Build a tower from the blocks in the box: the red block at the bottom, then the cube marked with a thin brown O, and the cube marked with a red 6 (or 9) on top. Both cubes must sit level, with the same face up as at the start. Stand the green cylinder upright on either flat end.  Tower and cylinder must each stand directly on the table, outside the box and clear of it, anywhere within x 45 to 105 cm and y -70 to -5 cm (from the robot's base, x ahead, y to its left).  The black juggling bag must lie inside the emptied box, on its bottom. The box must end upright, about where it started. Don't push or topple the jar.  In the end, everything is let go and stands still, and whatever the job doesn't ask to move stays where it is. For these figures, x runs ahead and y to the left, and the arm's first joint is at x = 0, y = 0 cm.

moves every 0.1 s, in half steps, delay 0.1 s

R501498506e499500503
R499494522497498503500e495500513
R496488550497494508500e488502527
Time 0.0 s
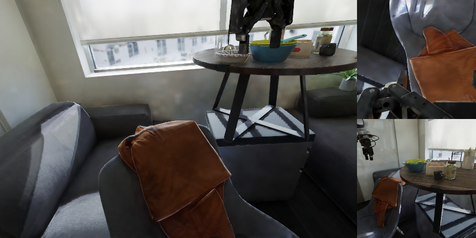C528 R542516356505600497410503457088e627430280

R497480587493490514500e480504548
R499474623491488519500e472506570
R504470656490484522500e466512590
R515470684492482526500e463518607
R527472707494480527500e462526620
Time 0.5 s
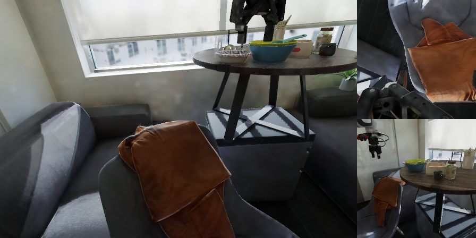C528 R544512373497600495412495452088e625431287

R546476725497478528500e464534630
R569480736503476527500e469542637
R594486743507476525500e479552643
R617492741512474521500e488560644
R635496733515472519500e498568641
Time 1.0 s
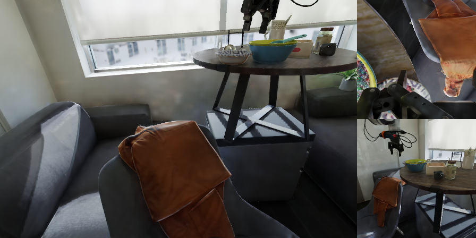C528 R560509415482598497420484442088e622436307

R649500718519472513500e504576636
R658504701519470509500e512580628
R659506678521470504500e517584620
R656508656521470502500e521584609
R643508633519472498500e524582597
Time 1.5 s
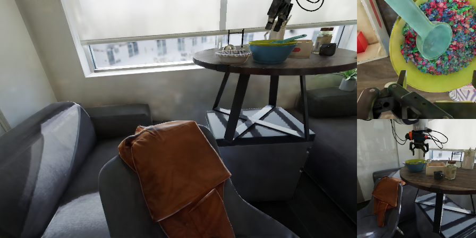C528 R593511453476597508431489429088e625446327

R628506609518472496500e524576583
R605504587515476495500e523570571
R578502566511480495500e518558555
R548498544507484497500e513546543
R520494526504488498500e507534530
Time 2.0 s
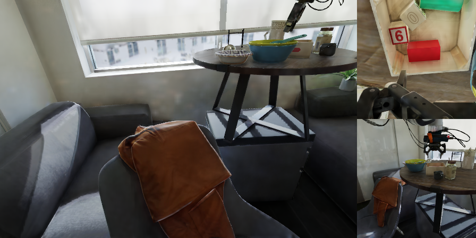C528 R617514470478596516440499420088e629456339

R504492514501492502500
R496490506499494503500
R497490503499494503500
R499492503499494503500
R499494503
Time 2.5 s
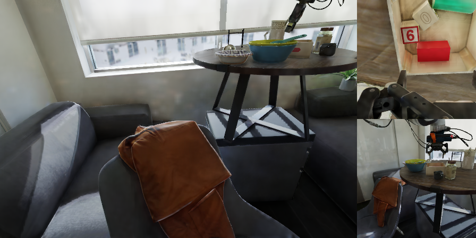C528 R618514472478596517442501419088e630458341

R501496502
R503498503
hold
hold
hold
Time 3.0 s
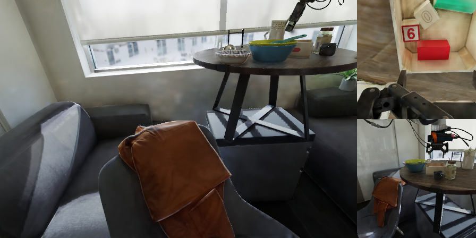C528 R619513473477596516444500417088e630460342

hold
hold
hold
R496520500500504500488
R492540501500506500488
R490560502500508500491
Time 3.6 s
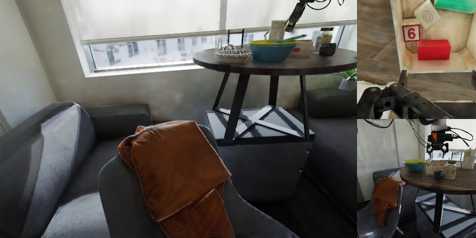C528 R619514473476596516444500417082e630460343

R491566504502508499500
R490560502502506499500
R491550500503506501500
R491538500504504500500
R494530501
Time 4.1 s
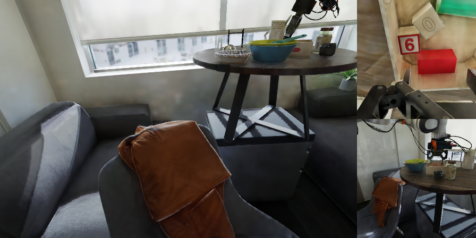C528 R618524473476596515442498418077e629461343

R493526499
R493518499
R493516499
R493518499
R493520499
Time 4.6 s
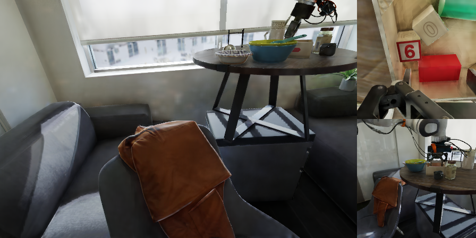C528 R618528473477596515442498419077e629461343

R493520499
R493516499
R493510499
R493506499
R491504500
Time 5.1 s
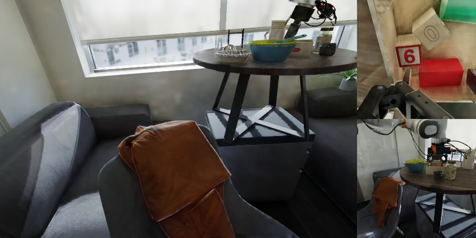C528 R618530474477596515441499419077e629461343

R492502497
R495500494
R500498489
R502496490
R501496493
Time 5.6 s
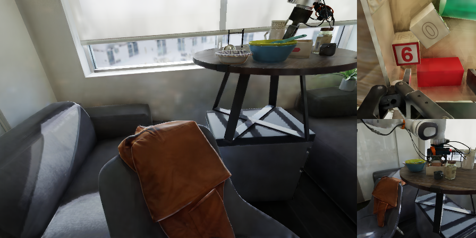C528 R617531474477596517441500419077e628460342

R501496497
hold
hold
hold
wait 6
R501502502500500500460
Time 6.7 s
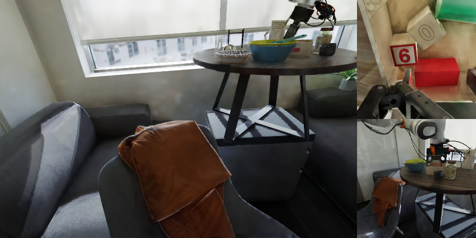C528 R617531473477596517441500419077e628459341

R501500502500500500460
R501500502500500500460
R501500502500500500460
R501500502500500500460
R501500502500500500460
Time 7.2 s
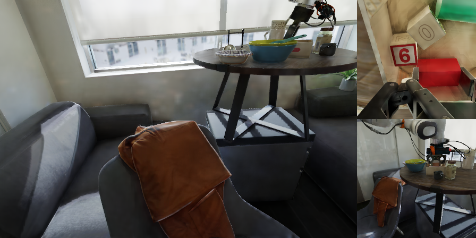C528 R617531473477596517441500419057e628459341

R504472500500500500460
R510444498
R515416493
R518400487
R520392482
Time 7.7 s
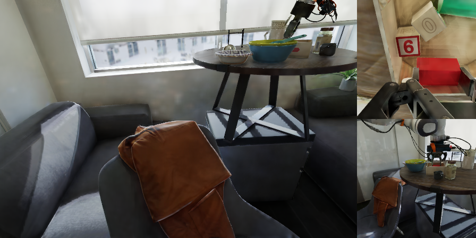C528 R617525474476595519442502419053e629458341

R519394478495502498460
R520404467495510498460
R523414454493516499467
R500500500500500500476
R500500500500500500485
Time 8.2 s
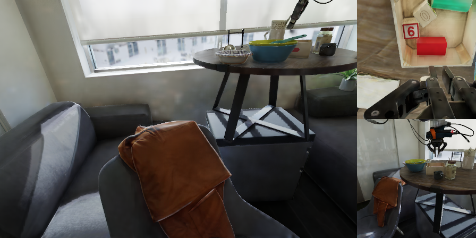C528 R620507472476595520441502419011e630456339

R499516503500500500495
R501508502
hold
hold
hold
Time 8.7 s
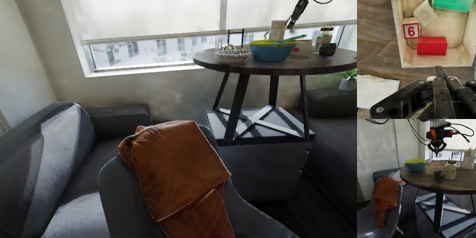C528 R619508472476595520441502419000e630456339

R498506501497502499519
R495514502497504499519
R493522503495506498536
R492528506495508498527
R491530509495510498538
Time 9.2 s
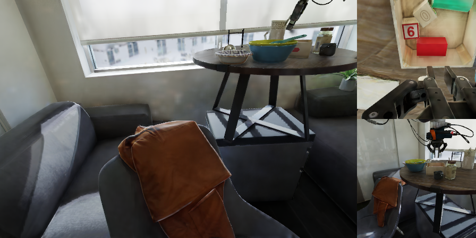C528 R619510472476595519441502419025e630456339

R492530510494510496529
R492528512496512495540
R495526513496512495532
R497540512498510495523
R500552511498508495514
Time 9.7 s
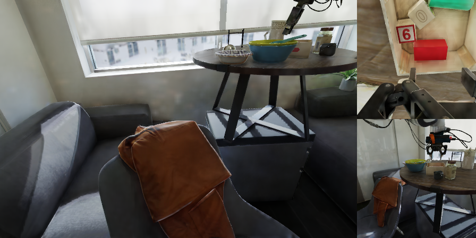C528 R617515473477596517439499421069e629458341

R501556508498508496506
R504554505498506496500
R503546501498506496500
R502536499
R502528499
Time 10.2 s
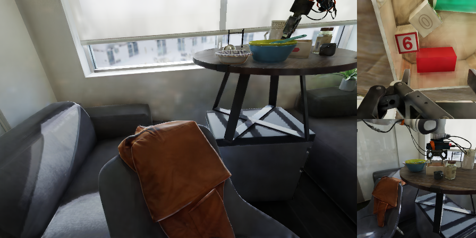C528 R617525474478596517437500422079e628460342

R502520499
R502520499
R502520499
R502522499
R502520499
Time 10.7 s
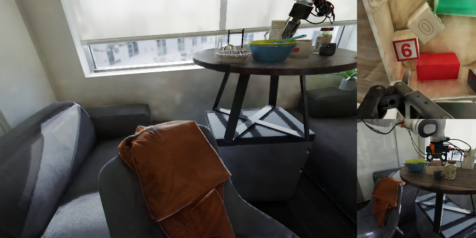C528 R617529474478596517437500422079e628460342

R502516499
R500510500
R500506500
hold
hold
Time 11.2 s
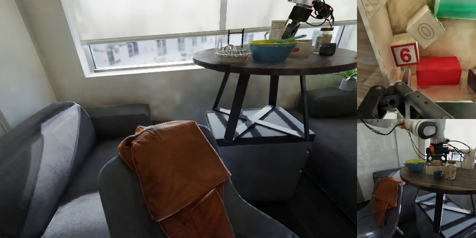C528 R617531474479596517436500423079e628460342

hold
R500502500499500498460
R501500502499500498460
R503500501499502498460
R503500501499502498460
R503500501500502500460
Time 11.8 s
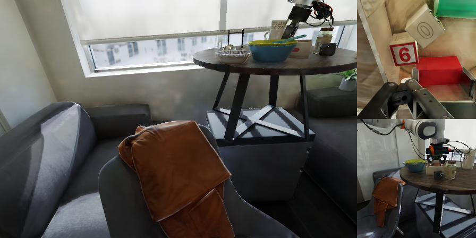C528 R617531474479596517437500423058e627460342

R503498501500502500460
R508470499500502500460
R512442497
R514416492
R515398484
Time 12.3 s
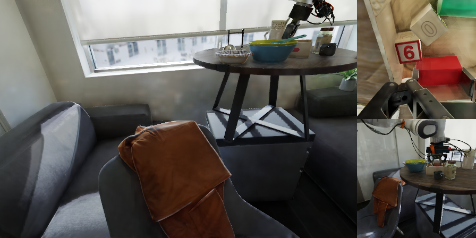C528 R618528475479596519436501423058e628460342

R512390479
R510388478
R513398466495506502490
R519408454495510502490
R525434434495522502490
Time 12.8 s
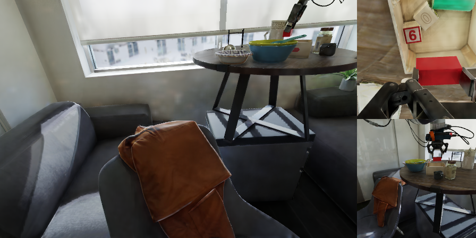C528 R620510473480596520435502424058e629457340

R531454414495532502490
R531474394495536502490
R529488384497538503490
R526496377498538505490
R523500371498538505490
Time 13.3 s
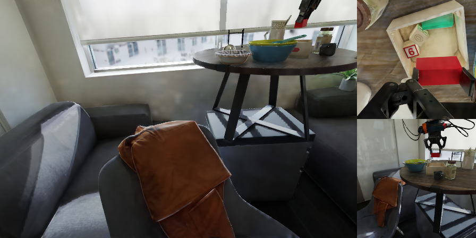C528 R627503463486596522421502439058e630447328

R523500371498538505490
R523500371500538504490
R522506374501540506490
R521512376501542506490
R517534387501544506490
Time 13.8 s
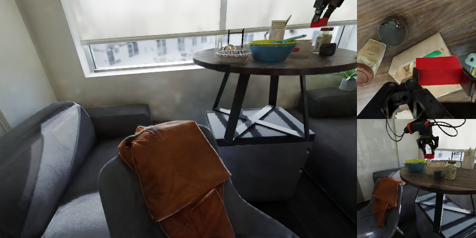C528 R634503446492597525408502461058e632436310

R512552400502546505490
R502572427502546504490
R495586445502544504490
R488586464502530504490
R487576475502518504490
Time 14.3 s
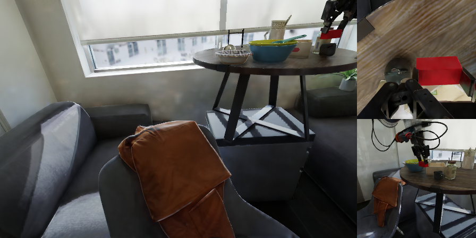C528 R639514434498596527401501489058e635432298

R489560481501508502490
R492536486
R491528491
R491524495
R491526495
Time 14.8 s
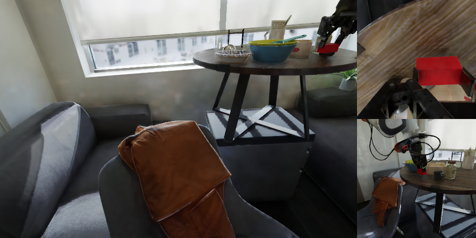C528 R638525432499596527400501494058e635432298

R491524495
R491524495
R492522497
R490520498
R490520498
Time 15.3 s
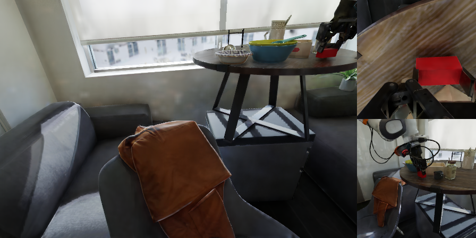C528 R638529432500596527400501494058e635432300

R490514498
R489508496
R489502496
R489500496
R489500496
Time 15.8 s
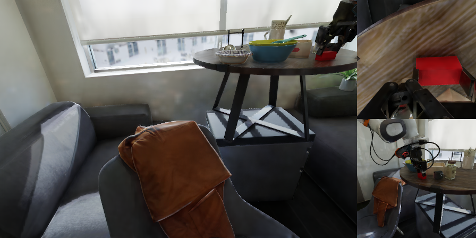C528 R638531432500596527400502494057e634432300

R489500496
R491500495
R494500496
R497498497
R498498496
R500498496
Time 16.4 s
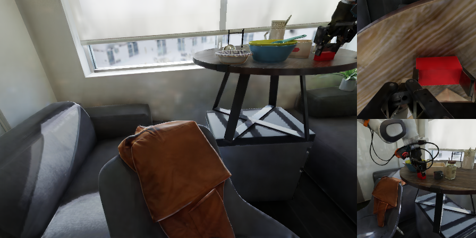C528 R637531432499596527400501494057e634432300

R501498497
R503498497
R501498497
R501498497
hold
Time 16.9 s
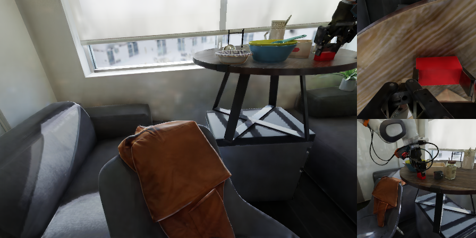C528 R637531431499596527400500494057e634432300

hold
hold
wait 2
R500500500500500500518
R500500500500500500518
R500498500500500500518
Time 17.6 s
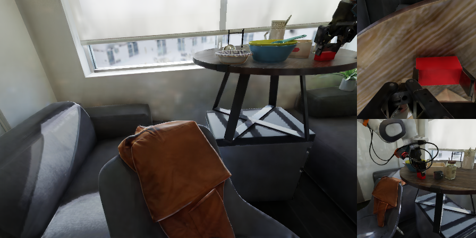C528 R637531431499596527400500494060e635432300

R500498500500500500512
R500472500
R500446500
R501422502
R503408501
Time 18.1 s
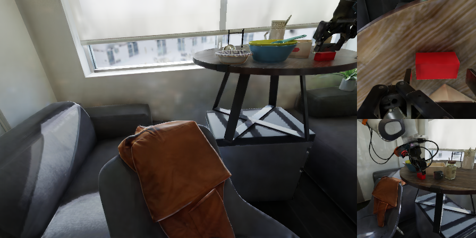C528 R637528432498596529400500494075e635432299

R503410516
R502418530492502497500
R500444555488502497491
R499466575485504496491
R495492596483504497488
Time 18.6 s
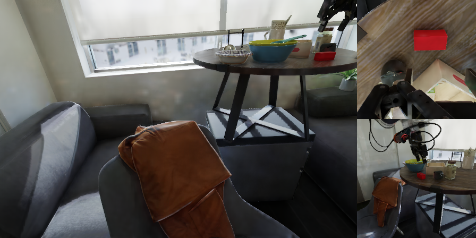C528 R636511434497596528400498494070e635432298

R492508609482504495495
R493518615482504495490
R491520616482504495494
R493518611483504497485
R492518600486502498490
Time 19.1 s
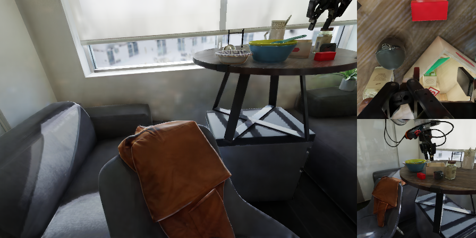C528 R634510449498598522400499496054e631438314

R494516588488502497492
R496512563489502496500
R496512554492500497500
R495510546492500497500
R495510542492500497500
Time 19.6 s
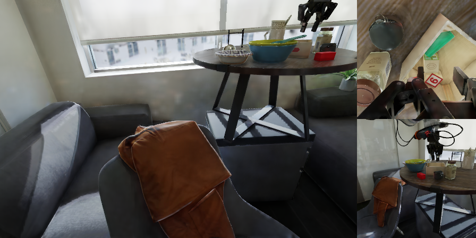C528 R634512461499598518400499497045e629446328

R495512537492500497500
R496514535493502499500
R495514533493502499500
R494514531493502499500
R493514529493502499500
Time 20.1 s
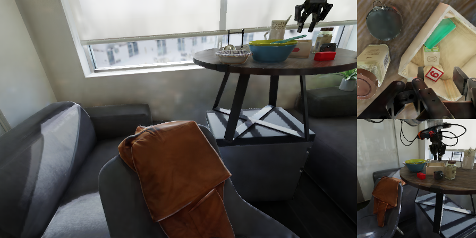C528 R633513465499599516400499497045e628451334

R494512525495502498500
R495512518495502498500
R495510513495502498500
R495510509495502498500
R494508507
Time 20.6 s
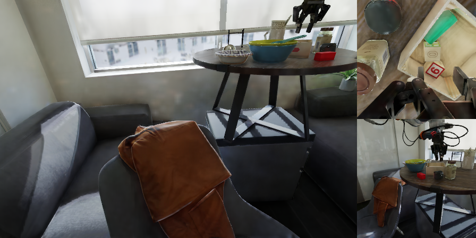C528 R633513468499599515400499497045e628455338

R494510507
R495508509
R497502508
R499498507
R501494502
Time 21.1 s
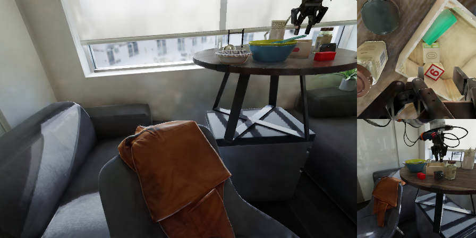C528 R632515469499599513400500497045e628457340

R502494499
R501496497
hold
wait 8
R501520497
R502538499
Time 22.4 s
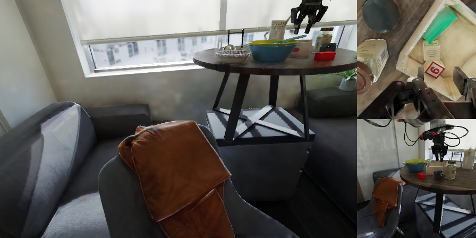C528 R633515469500599513400500498045e628457340

R500552500
R500554504
R497548508
R497532508506496499500
R495524509506496499500
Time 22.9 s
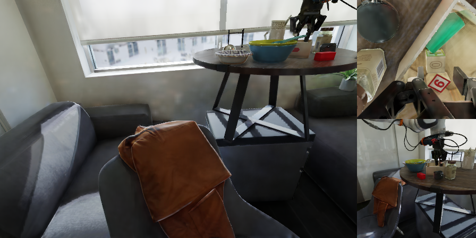C528 R633523468500599511400500499045e628457340

R497520508506496499500
R496518506504496500500
R496514506504496500500
R497514508504496500500
R497516508506496499500
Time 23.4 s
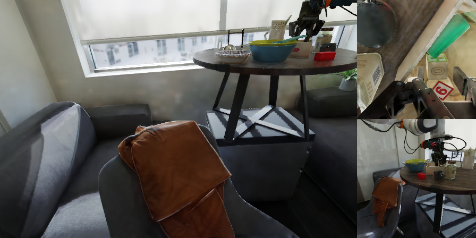C528 R633527468500599511400500499045e627457340

R495518509506496499500
R495514509506494499500
R495508509506494499500
R497502508506494499500
R497498508504494500500
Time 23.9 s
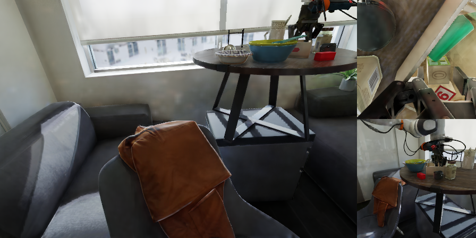C528 R633530468500599511400500500045e627457340

R497498508504494500500
R497498508504494500500
R498498505504496498500
hold
hold
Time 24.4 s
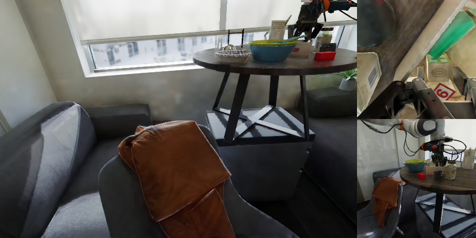C528 R633530469499599513400500498045e627457340

hold
hold
hold
hold
hold
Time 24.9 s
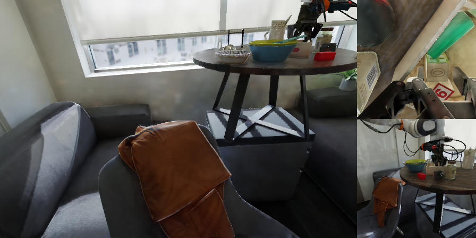C528 R633530469499599513400500497045e627457340

hold
hold
R501500502500500500460
R501500502500500500460
R501500502500500500460
R501498502500500500468
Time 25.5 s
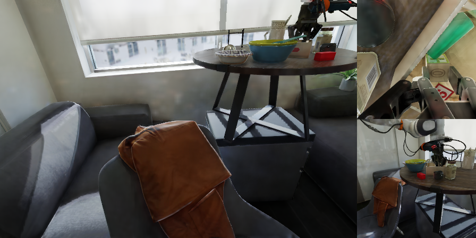C528 R633530469499599513400500497031e627457340

R501500502500500500472
R501498502500500500472
R497470499500500500472
R491440495
R488414492
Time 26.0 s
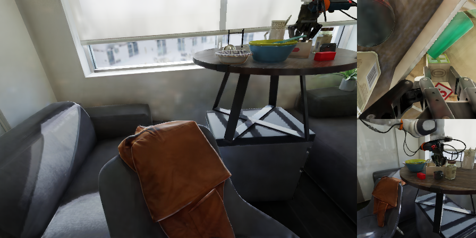C528 R633529469499599514400500497029e627457339

R483398488
R490402474
R497410464
R508440439497502497490
R512462420495500498490
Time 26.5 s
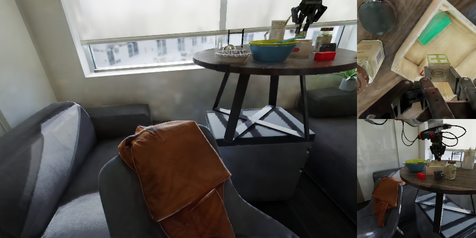C528 R631512467498599516400499496029e627453335

R516484399495500498490
R515496386
R516502383497496499490
R514506380
R512512381500494500490
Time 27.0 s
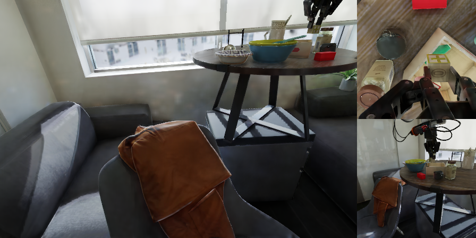C528 R634508452500599513400501495029e629443323

R511516383501494502490
R507514413
R505528432
R502538451
R501546462502496499490
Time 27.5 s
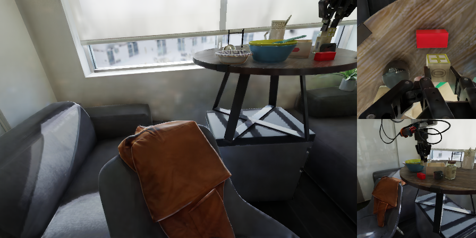C528 R637511436498599513400499493029e632435308

R500544476
R499536487
R499528494
R499520498
R500516500
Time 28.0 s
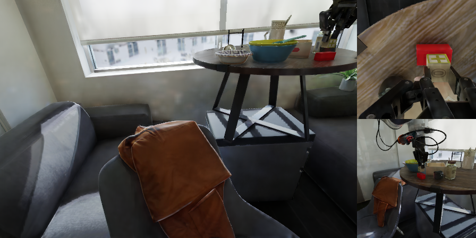C528 R637520432498599512400499492029e633434305

R498512501
R499512503
R499514503
R500508504
R498504505
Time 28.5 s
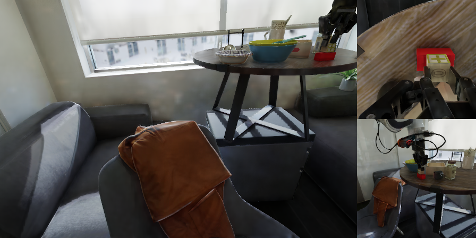C528 R637523431498599512400499492029e633434305

R499498507
R498498505
R498498505
R498498505
R500498504
R502498504
hold
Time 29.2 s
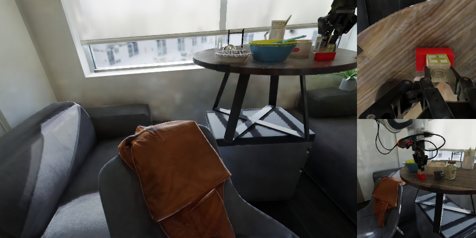C528 R637523432498599513400499492029e633434305

hold
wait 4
R499500503500500500517
R499500503500500500517
R499498503500500500517
R501498502500500500511
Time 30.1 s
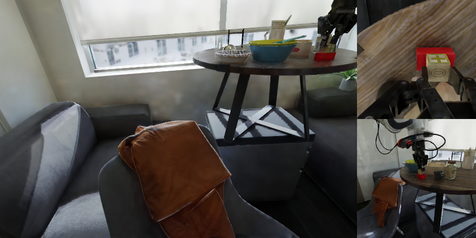C528 R637523432499599513400500492040e633434305

R500470504
R499440507
R496434530502510499500
R493440547500522500500
R488464567499534498500
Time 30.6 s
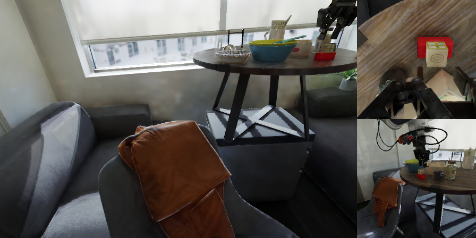C528 R637516435499599517400500493046e633434306

R488486585499540498500
R486504596499544498500
R487512602499544498500
R488512604501546497500
R486510605501548497500
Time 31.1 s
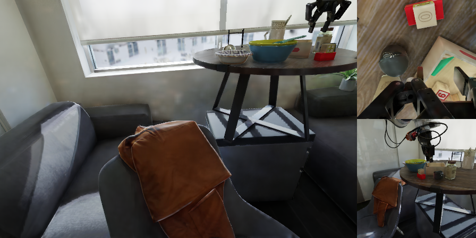C528 R635512450503598521401500514046e630439316

R487508598501546497500
R489508588500540500500
R492508576500536500500
R495508553498526501500
R495508542496522502500
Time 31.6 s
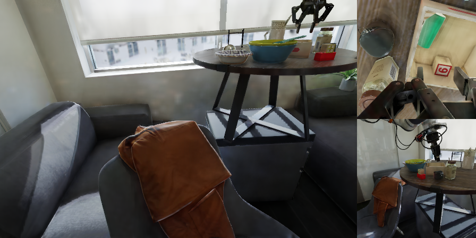C528 R633513466510597524407501536046e625447329

R494508536496520502500
R494508531495518504500
R495510528495516504500
R495510524495516504500
R495512524496516506500
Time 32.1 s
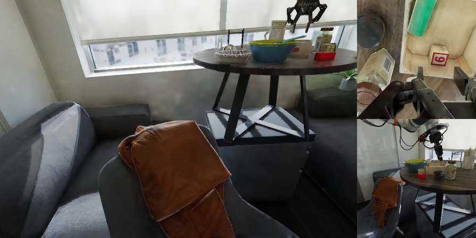C528 R632513472513596524409502542046e623453335

R496512521496516506500
R496512521496514506500
R498512516496512506500
R500512509496510506500
R502510504495510509500
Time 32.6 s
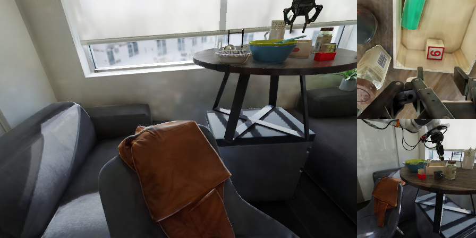C528 R631513476515596524411502546046e622457339

R502510499495508509500
R502510499495508509500
R501510497494508507500
R500510500496506506500
R498506501497504503500
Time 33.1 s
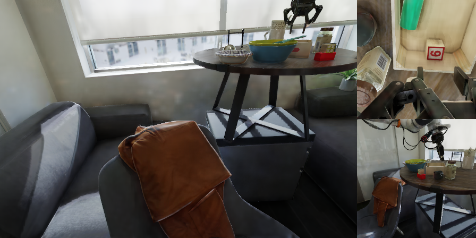C528 R632514476514596523413501548046e623458340

R496504502
hold
hold
hold
hold
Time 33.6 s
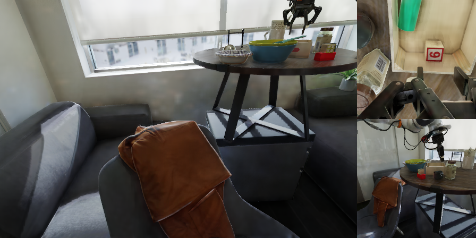C528 R632515476513597522413500550046e623460341

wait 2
R500518500502502499510
R501536502504506498510
R501552502504504498508
R500558504505502498500
R499554503
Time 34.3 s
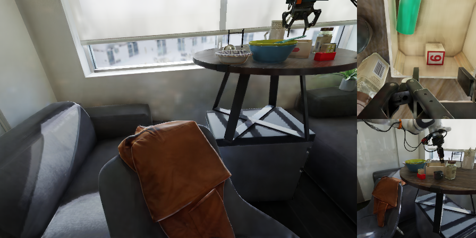C528 R632519476513597521414500551057e623460342

R498538501
R497528499
R497522499
R498522501
R500520500
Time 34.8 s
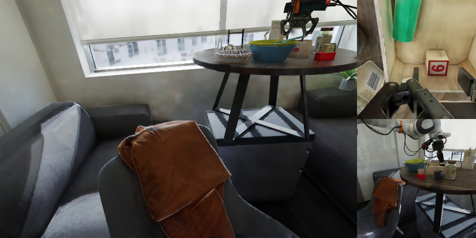C528 R632526477513597521414500552057e622460342

R500520500
R498520501
R498522501
R498518501
R498512501
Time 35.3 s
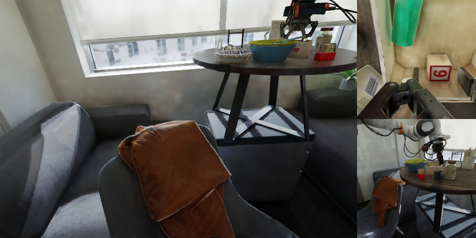C528 R632529476513597521414500552057e622460342

R498508501
R498504501
R496504502
R498504501
R499504498
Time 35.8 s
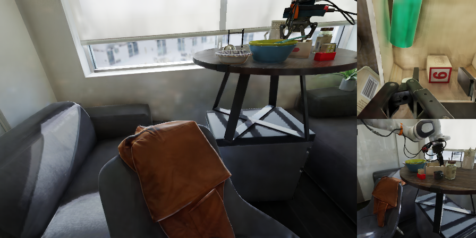C528 R632530477513597522414500552057e622460342

R502500495
R506496493
R506492493
R504492494
R502494495
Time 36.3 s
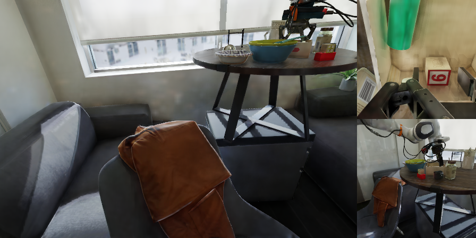C528 R631530477513596523414499551057e621460341

hold
hold
hold
hold
hold
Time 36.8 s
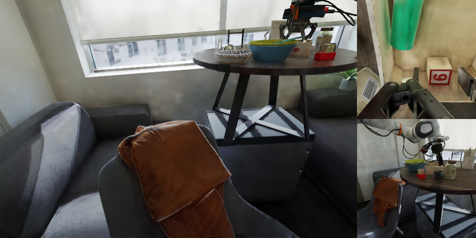C528 R631530476514596523414500551057e621459340

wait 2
R501500502500500500460
R501500502500500500460
R501500502500500500460
R501500502500500500460
R501500502500500500465
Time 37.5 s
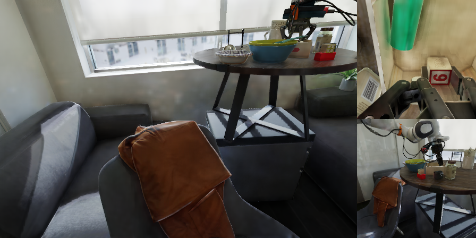C528 R631530476514596523414500551032e621459340

R501498502500500500472
R497470499500500500472
R495442494500500500472
R492414488
R491400480
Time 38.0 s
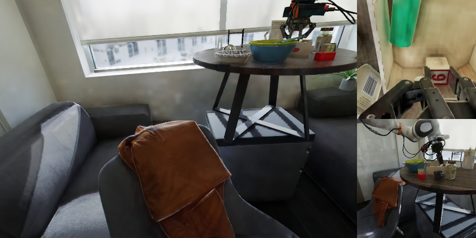C528 R631526477514596524414499551029e622458340

R494398468
R498404461
R503430439496486500490
R509454422496472500490
R512478400493462499490
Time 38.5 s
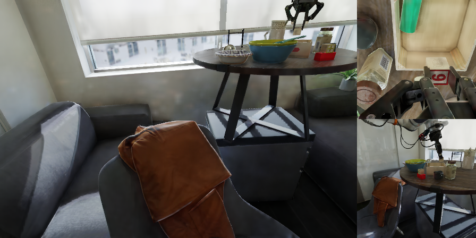C528 R631509472514596526413499550029e623452334

R513492387494458501490
R510498381496456502490
R507500379499454503490
R504500378499454503490
R501498377499454503490
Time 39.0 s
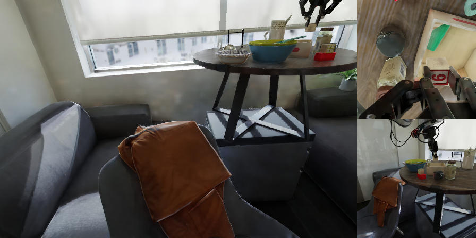C528 R635506457509596525405501530029e627441319

R500498379501450502490
R499498382502448504490
R497498411503460503490
R497506420503464503490
R498512433503468501490
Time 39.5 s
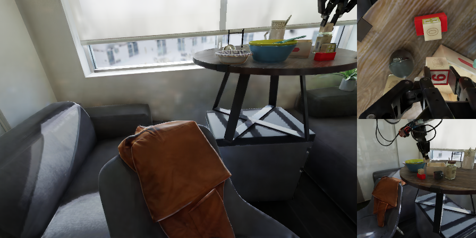C528 R637506439502597526400500506029e634433302

R500514441503470501490
R499520459504478500490
R500522476504486500490
R501524487504490500490
R501522493504492498490
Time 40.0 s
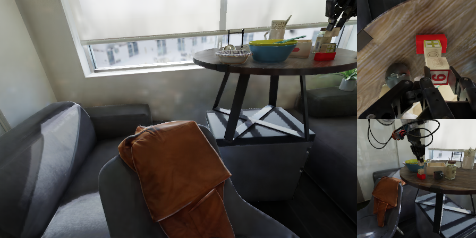C528 R637510431498597526400500495029e636431294

R501518497502492499490
R502514499502492499490
R503512501504494498490
R502514504504494500490
R502510504504494500490
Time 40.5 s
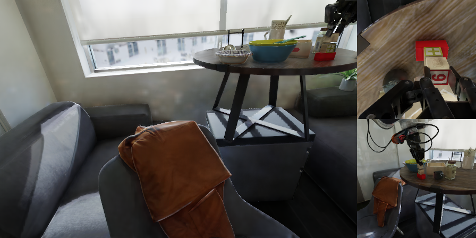C528 R637515430498597526400500494029e637431294

R503504503502494499490
R504498505502494499490
R502496505502494499490
R502496505502494499490
R502496505502494499490
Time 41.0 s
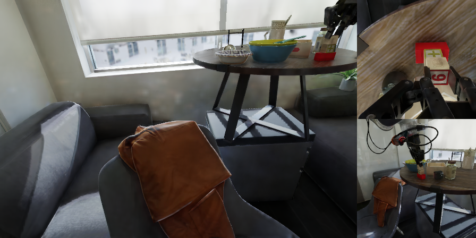C528 R637516429498597526400500494029e637431294

R502496505
R502496505
R502496504
R499496503
R496498502
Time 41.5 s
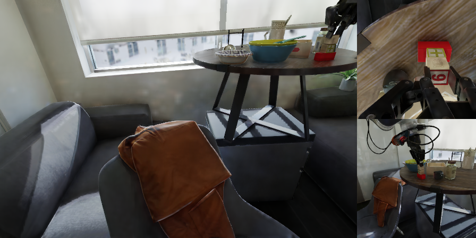C528 R638516430498596527400501491029e637431294

R495498502
R496498502
hold
hold
hold
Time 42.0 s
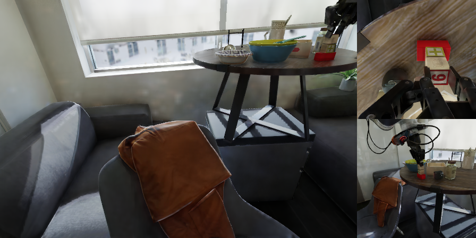C528 R637515430498596527400500491029e637431294

hold
hold
R500500500500500500515
R500500500500500500515
R500500500500500500515
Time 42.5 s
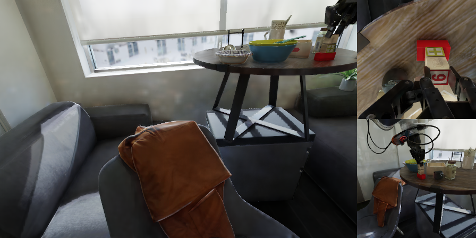C528 R637515430498596527400500492032e637431294

R500500500500500500508
R499472503
R497442503
R494438516497510497500
R489442525492522493500
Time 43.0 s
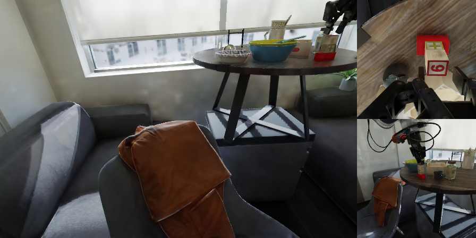C528 R637511432498596528400500491044e636431295

R488464541488538488500
R486486557486548482500
R488508571482554480500
R488520580481556478500
R490526581482558475500
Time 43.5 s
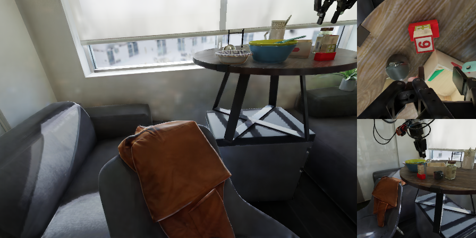C528 R633505438507597522401504512044e632433303

R490528581484558474500
R495518562488542479500
R498516554490540478500
R501514546490540478500
R502510539491538480500
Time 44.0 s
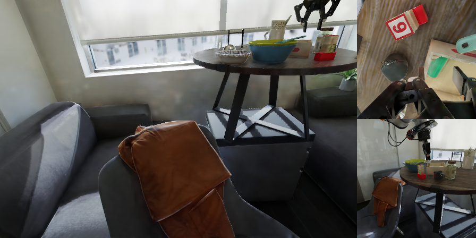C528 R630511449519598510408514537044e625442322

R503510536493534479500
R504510533494530481500
R505508526496526482500
R504506523497524484500
R505504520497524484500
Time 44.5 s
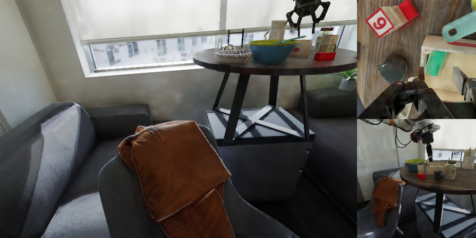C528 R629515454525597502416521550044e620451333

R504502518496522486500
R503502516496522486500
R504500514498518490500
R502498510500514491500
R505496506501510493500
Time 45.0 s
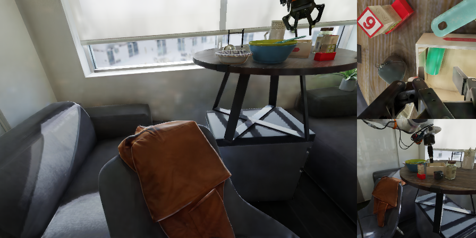C528 R628517456530595497421526556044e619458339

R504492500499510494500
R505492498500510496500
R505492498500508496500
R502494499500506496500
hold
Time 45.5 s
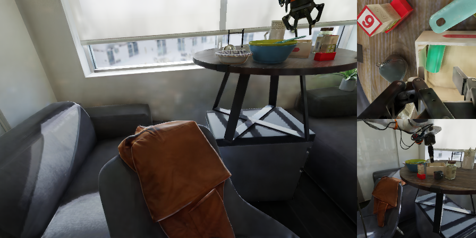C528 R629516457531595496423527558044e618459340

hold
hold
hold
hold
hold
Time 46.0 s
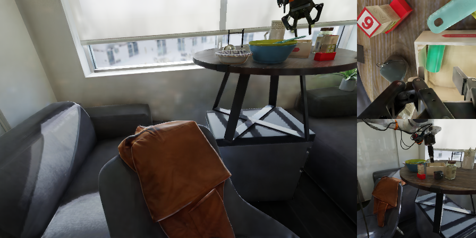C528 R629516457532595496424528559044e618460341

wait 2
R504526498499498498500
R505548498498498496500
R505554498
R505558502
R504554505
R504546505
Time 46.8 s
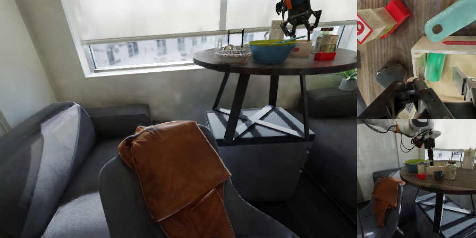C528 R629523456533594494425530558044e617461341

R504534505
R503530503
R503526503
R503526503
R503522503
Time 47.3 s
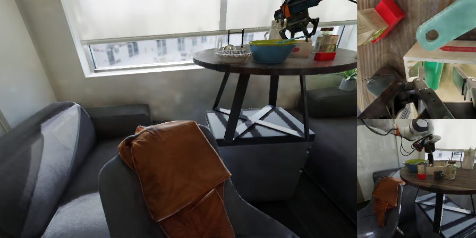C528 R629529456533594493425530558044e616461341

R503520507
R503518512
R502516514
R504514514
R503510512
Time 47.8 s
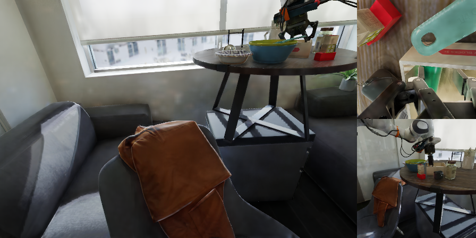C528 R629531457533594493425531558044e616461341

R503506512
R503506512
R503506512
R501506508
R502506504
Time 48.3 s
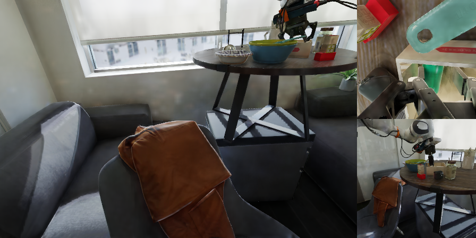C528 R629532458533594495424530558044e616462342

hold
hold
hold
R498498496
R498496496
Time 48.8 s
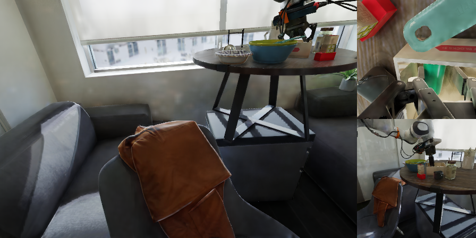C528 R630532458534594496424530558044e616462342

R498496496
R498496496
R498496496
R498496496
R498496496500500500460
R498496496500500500460
R498498496500500500460
R499500498498500501469
R499500498500500500472
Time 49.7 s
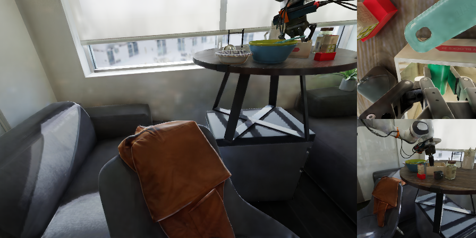C528 R629532458534594496424530558029e616461341

R500500500499500498472
R500470500499500498472
R500442500
R499414498
R501398497
R505408498498510514490
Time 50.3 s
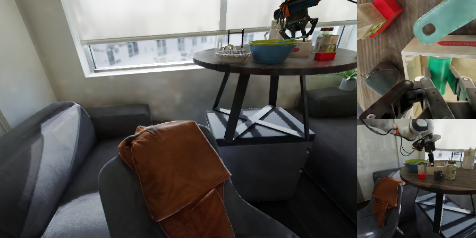C528 R629525458534594497425530559029e617461341

R511426500498518525490
R522450501498526538490
R528466503498532545490
R532482503499534547490
R534492502501534546490
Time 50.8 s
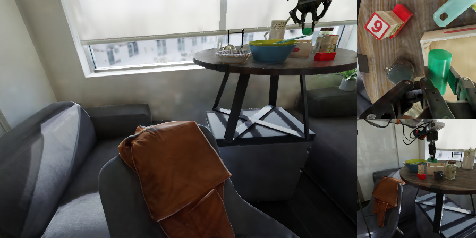C528 R633511456517598493430517569029e623460342

R536500497500534544490
R536500493499534547490
R537496485499534547490
R537494481500534548490
R538492478500534548490
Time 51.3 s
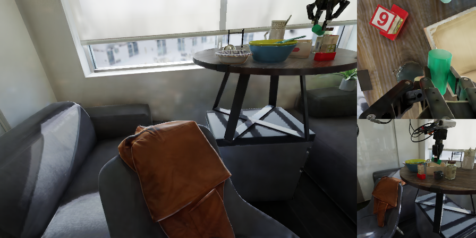C528 R643511455490599494445499584029e634459342

R537492479501534550490
R538492483502534549490
R539492485504534549490
R543492487504536549490
R543490487504536549490
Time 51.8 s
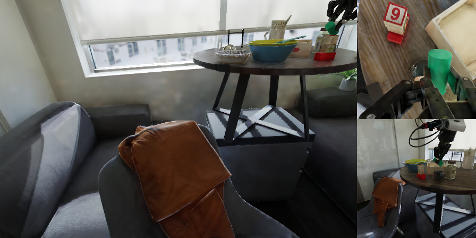C528 R653511451462592499466487593029e643456338

R543488489504538549490
R545488493506538548490
R546488495506538548490
R546488495506538548490
R546490495505538546490
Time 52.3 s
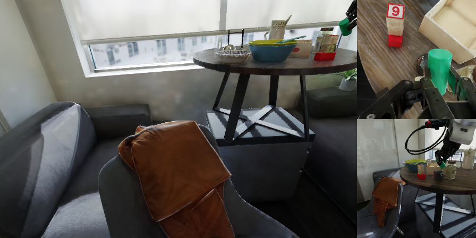C528 R663510448439578512493480598029e651453333

R546490495505538546490
R543494498505540546490
R539498500505540546490
R536504501505540546490
R534508502505540546490
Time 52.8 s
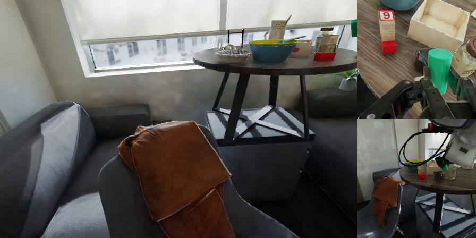C528 R671511445424559528520481596029e656451329

R532512503505540546490
R530516504505542546490
R528520505505542546490
R526524504504542544490
R524530505504542544490
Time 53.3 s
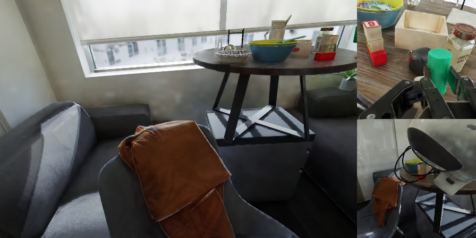C528 R674517444419536546546490588029e659450326

R522532505505540541490
R520520506507532530490
R520518506507522516490
R522514510507514506490
R523510512507510501490
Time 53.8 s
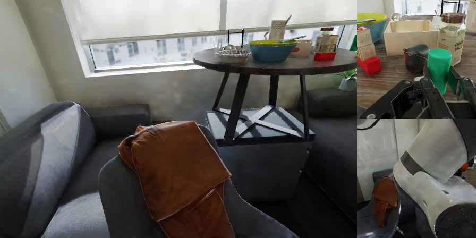C528 R674525444422519559561503579029e660450326

R526510515508510499490
R529510516508508499490
R529514516508508499490
R530516517508508499490
R530518517508508499490
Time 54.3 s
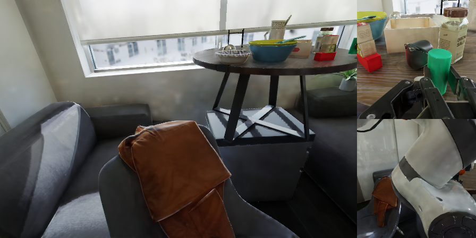C528 R673527443422519560561503579029e660450326

R531514519508508499490
R531510519508508499490
R531504521508508499490
R531502521508508499490
R531502519508508499490
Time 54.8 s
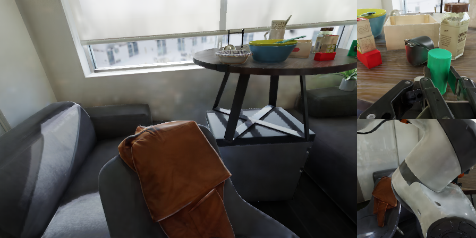C528 R673529443422519560562503579029e660450326

R531502519508508499490
R527502516506506499490
R519502513
R511502510
R505500506
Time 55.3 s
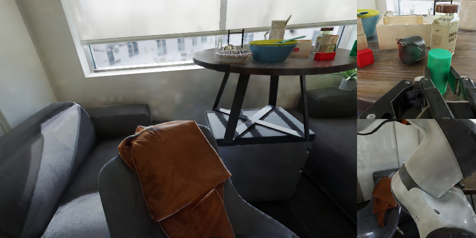C528 R677529444425517564565500576029e661451327

R500500504
hold
hold
hold
hold
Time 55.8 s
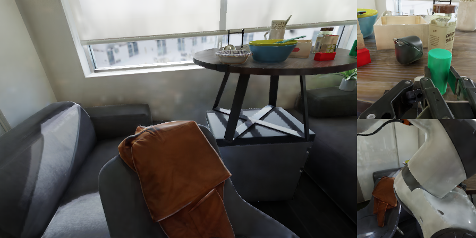C528 R677529446425517564565500576029e662452327

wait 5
R498500496500498500524
R498500496500498500524
R498500496500498500524
R498500496500498500516
R515478484500498500507
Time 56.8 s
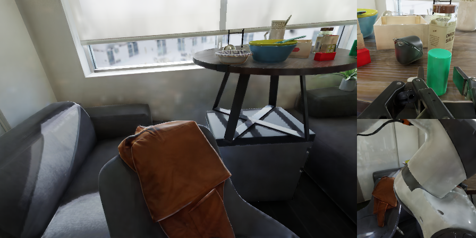C528 R677529446425517564565500576049e662452327

R529456472
R534432467
R531412466
R507416477500492496500
R485430487503486488500
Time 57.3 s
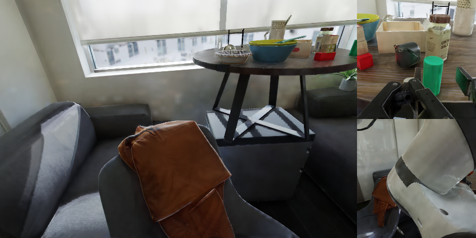C528 R682522443425517563564498577052e662450325

R475454494505476478500
R473472499508470470500
R474484501512466464505
R477490504515462460505
R480496505517462460505
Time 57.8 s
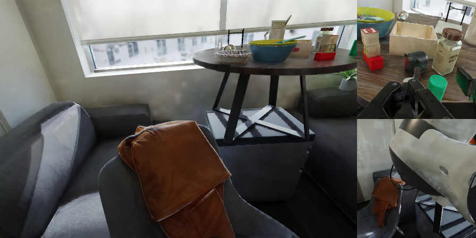C528 R679514441419527553551486585055e661448323

R482500508517460460500
R483504510517460460500
R483504510517458460500
R481504511517458460500
R481504511516458458500
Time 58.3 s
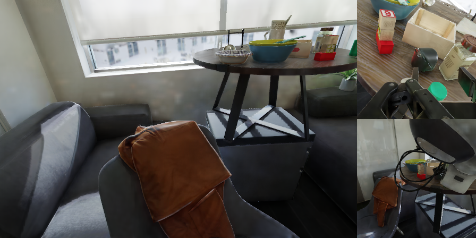C528 R675514442418543537524467591058e660450326

R481504511516460458506
R481504511516460458506
R481502511517460460506
R483502512517460460500
R483504512517460460500
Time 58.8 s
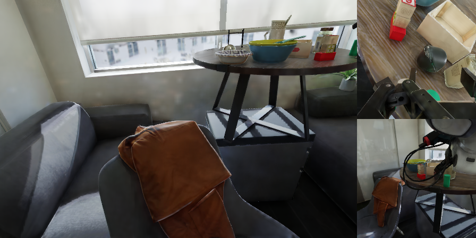C528 R670514443424560523493457590064e657452330

R484504514516460458500
R485504516518460457500
R486504517518460457500
R489504518520460456506
R489502518520462456506
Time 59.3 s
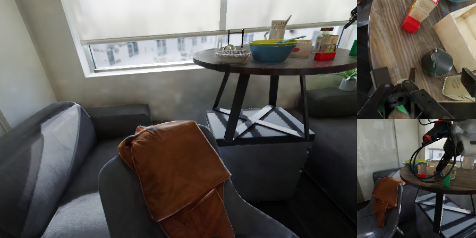C528 R666515444436576511460455580066e653452332

R488500517520462456506
R487496515521462458500
R485492511521460458500
R485488507521460458500
R485488505519460459509
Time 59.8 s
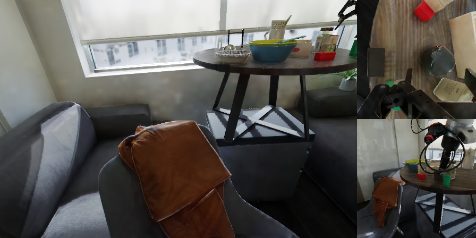C528 R662516448456590507432462563072e647451332

R481490502520460461509
R480492500520460461507
R481494497520460461500
R487494491514470472500
R486494489513472475500
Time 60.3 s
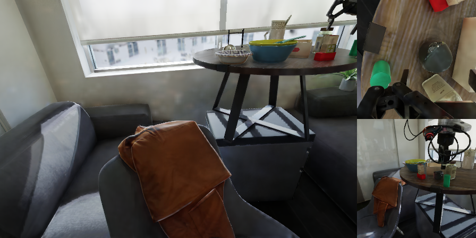C528 R659516451479597508412477542082e640448330

R491494489513472475500
R491494491513474476500
R487494491513472475500
R484492490515470474500
R484492490513470475500
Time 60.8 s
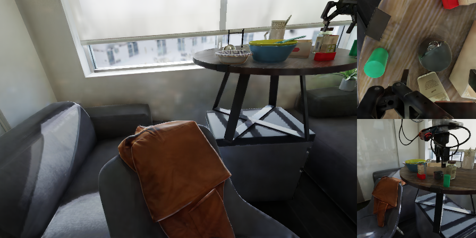C528 R657516452493599512404490528082e636445327

R488492488510478482500
R492492486507486490500
R498492486505490496500
R502492486504492498500
R501492488504492498500
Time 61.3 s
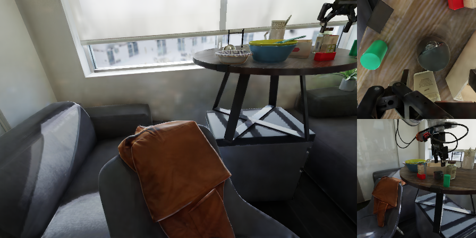C528 R655516452500599515402497519082e635443324

R500492489504494498500
R498492490502494499500
R497494493
R498498496
hold
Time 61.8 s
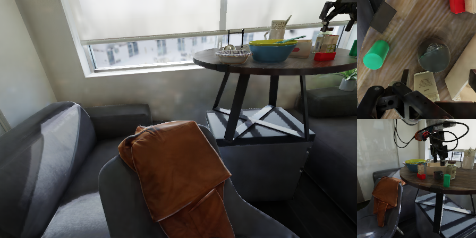C528 R655515451500599516401497516082e635442322

hold
hold
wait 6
R501522506
R501544508
R501542508
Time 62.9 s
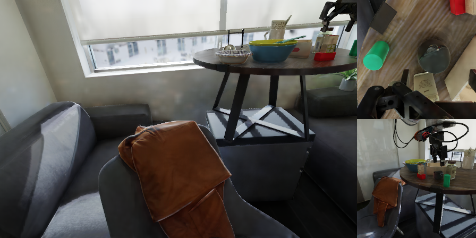C528 R655516451500599516401497516082e634441321

R500550504
R497548503
R496546502
R496534502
R496530500
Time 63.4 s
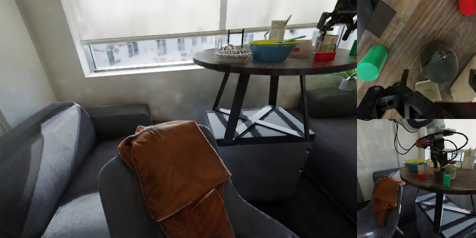C528 R656524452501599516401498516082e634443323

R494526501
R494524501
R494524501
R495524502
R493526503
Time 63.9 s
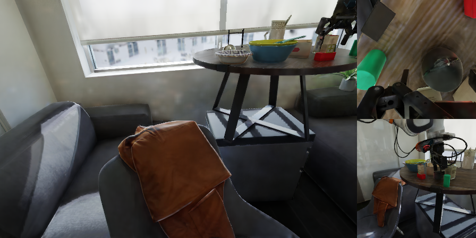C528 R656528451501599516401499516082e634443324

R493524503
R492518501
R492512501
R492506501
R492504501
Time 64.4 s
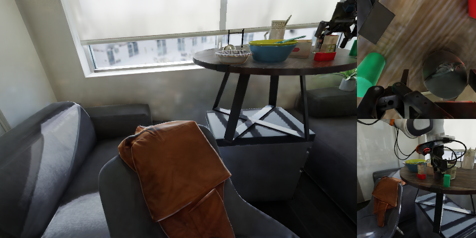C528 R656531451502599516401499516082e634443324

R492504501
R492504501
R492504501
R495502502
hold
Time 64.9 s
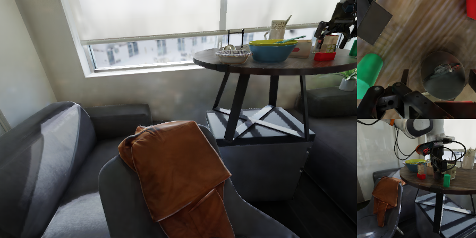C528 R655531451500599516401498516082e634443324

hold
hold
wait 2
R503500501500500500460
R503500501500500500460
R503500501500500500460
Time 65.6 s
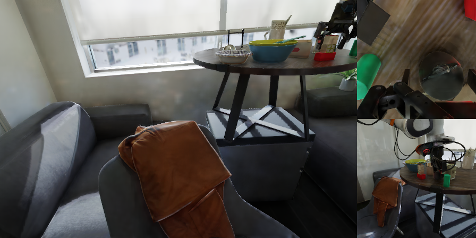C528 R655531452500599516401497516074e634443324

R503498501500500500460
R503498501500500500460
R502500499500502500460
R502474499500502500460
R502448499500502500460
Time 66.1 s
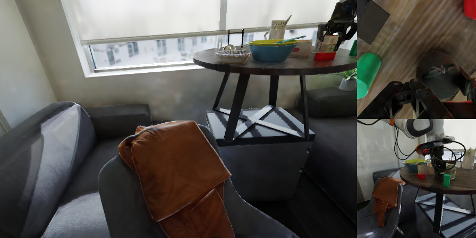C528 R655531452500599516401497516049e634443324

R500422496500500500460
R498402490
R487396486
R479396488
R462412498495494498490
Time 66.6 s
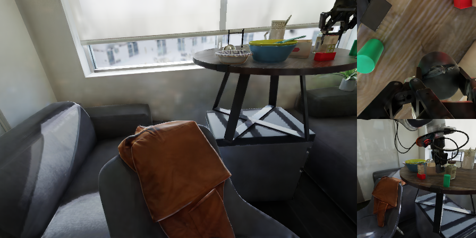C528 R654519453499598519401496515049e634443323

R445430509494486496490
R432454520496480495490
R428474530496478495490
R429490536495476494490
R429496541495476494490
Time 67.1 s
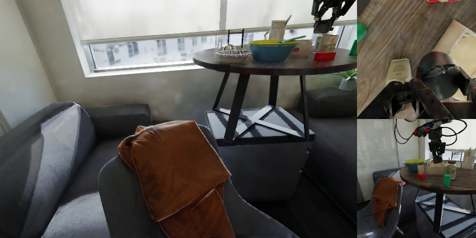C528 R643509457496598519400495505049e633443324

R429504543496474495490
R430510545496472495490
R442530537496472495490
R452546530497472497490
R469558518495480498490
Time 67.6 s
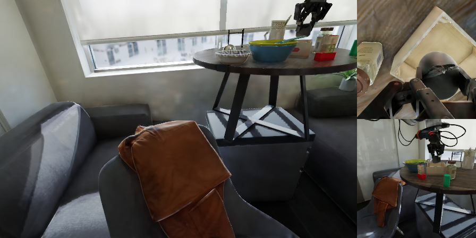C528 R630513464495598517401497488049e630449331

R483556512497486499490
R493546510499492498490
R496526506
R496520502
R496516500
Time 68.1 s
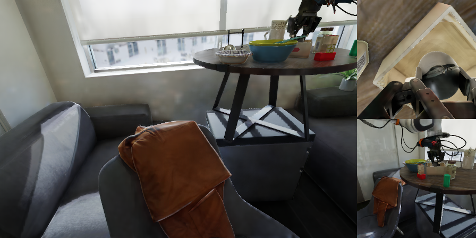C528 R627524466494599514402497480049e629453336

R495516498
R495516498
R495516498
R495514498
R494514496
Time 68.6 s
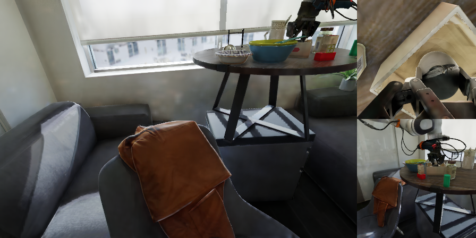C528 R628528466494599514402497480049e629453336

R494512496
R494506496
R494500496
R494496496
R494496496
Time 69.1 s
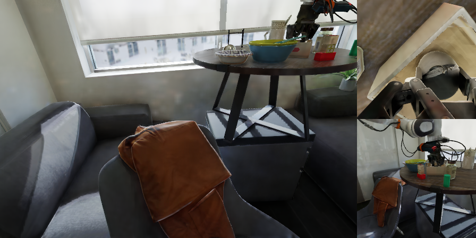C528 R628530466494599515402497480049e628453336

R494498496
R494498496
R496498495
R499498494
R501498493
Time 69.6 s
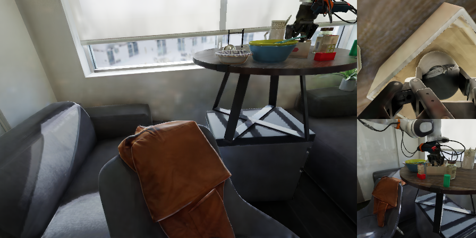C528 R627530467494599515402498479049e628453336

R502498495
R502498495
R503498497
R504498498
hold
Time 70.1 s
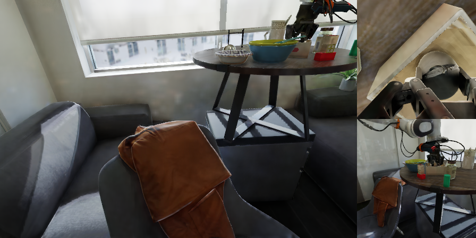C528 R627530466494599515402498479049e628453336

hold
hold
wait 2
R498498501500500500520
R498498501500500500520
R498496501500500500520
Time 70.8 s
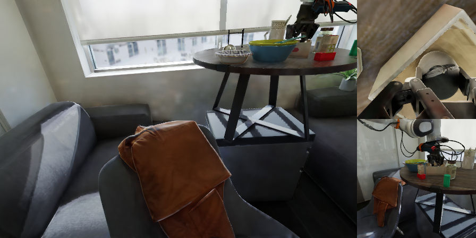C528 R627530466494599515402498480053e628453336

R498498501500500500513
R500476500500500500505
R500456500
R500436500
R501426497
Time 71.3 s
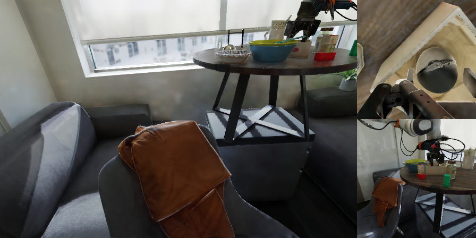C528 R627526466494598516402498479069e628452335

R502422499497502499508
R504424498497502499508
R504428500497502499517
R505430502497504499511
R503454503497504497509
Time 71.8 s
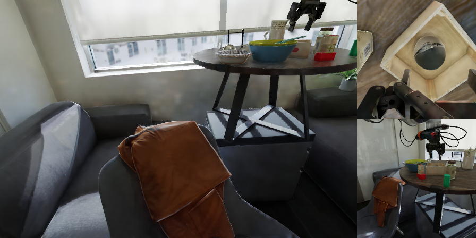C528 R626512465493598517402497478084e629451333

R503476503
R506494504495504498500
R506504504495504498500
R507508506495504498500
R508508507
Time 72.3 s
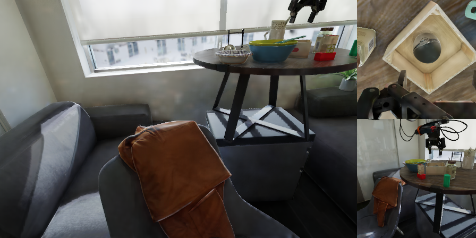C528 R626506465493598517402497478088e629451334

R509508509
R507506510
R505502506
R503500503
hold
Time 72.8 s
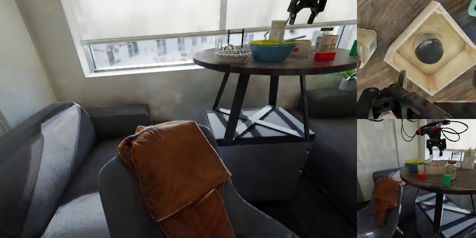C528 R627507466494599515402497480088e629453336

R501496497
hold
hold
hold
hold
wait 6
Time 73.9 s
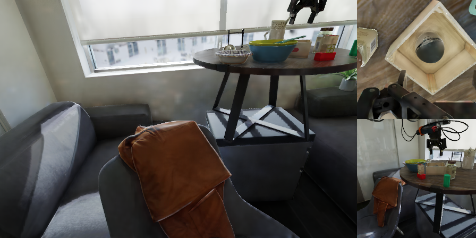C528 R627507466495599515402498480088e629453336

hold
hold
hold
hold
hold
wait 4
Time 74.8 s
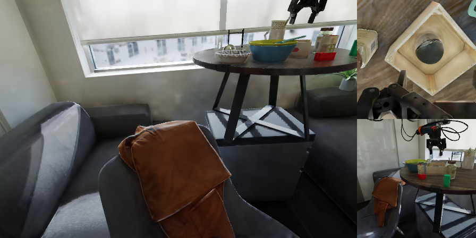C528 R627507466494599515402498480088e629453336

done
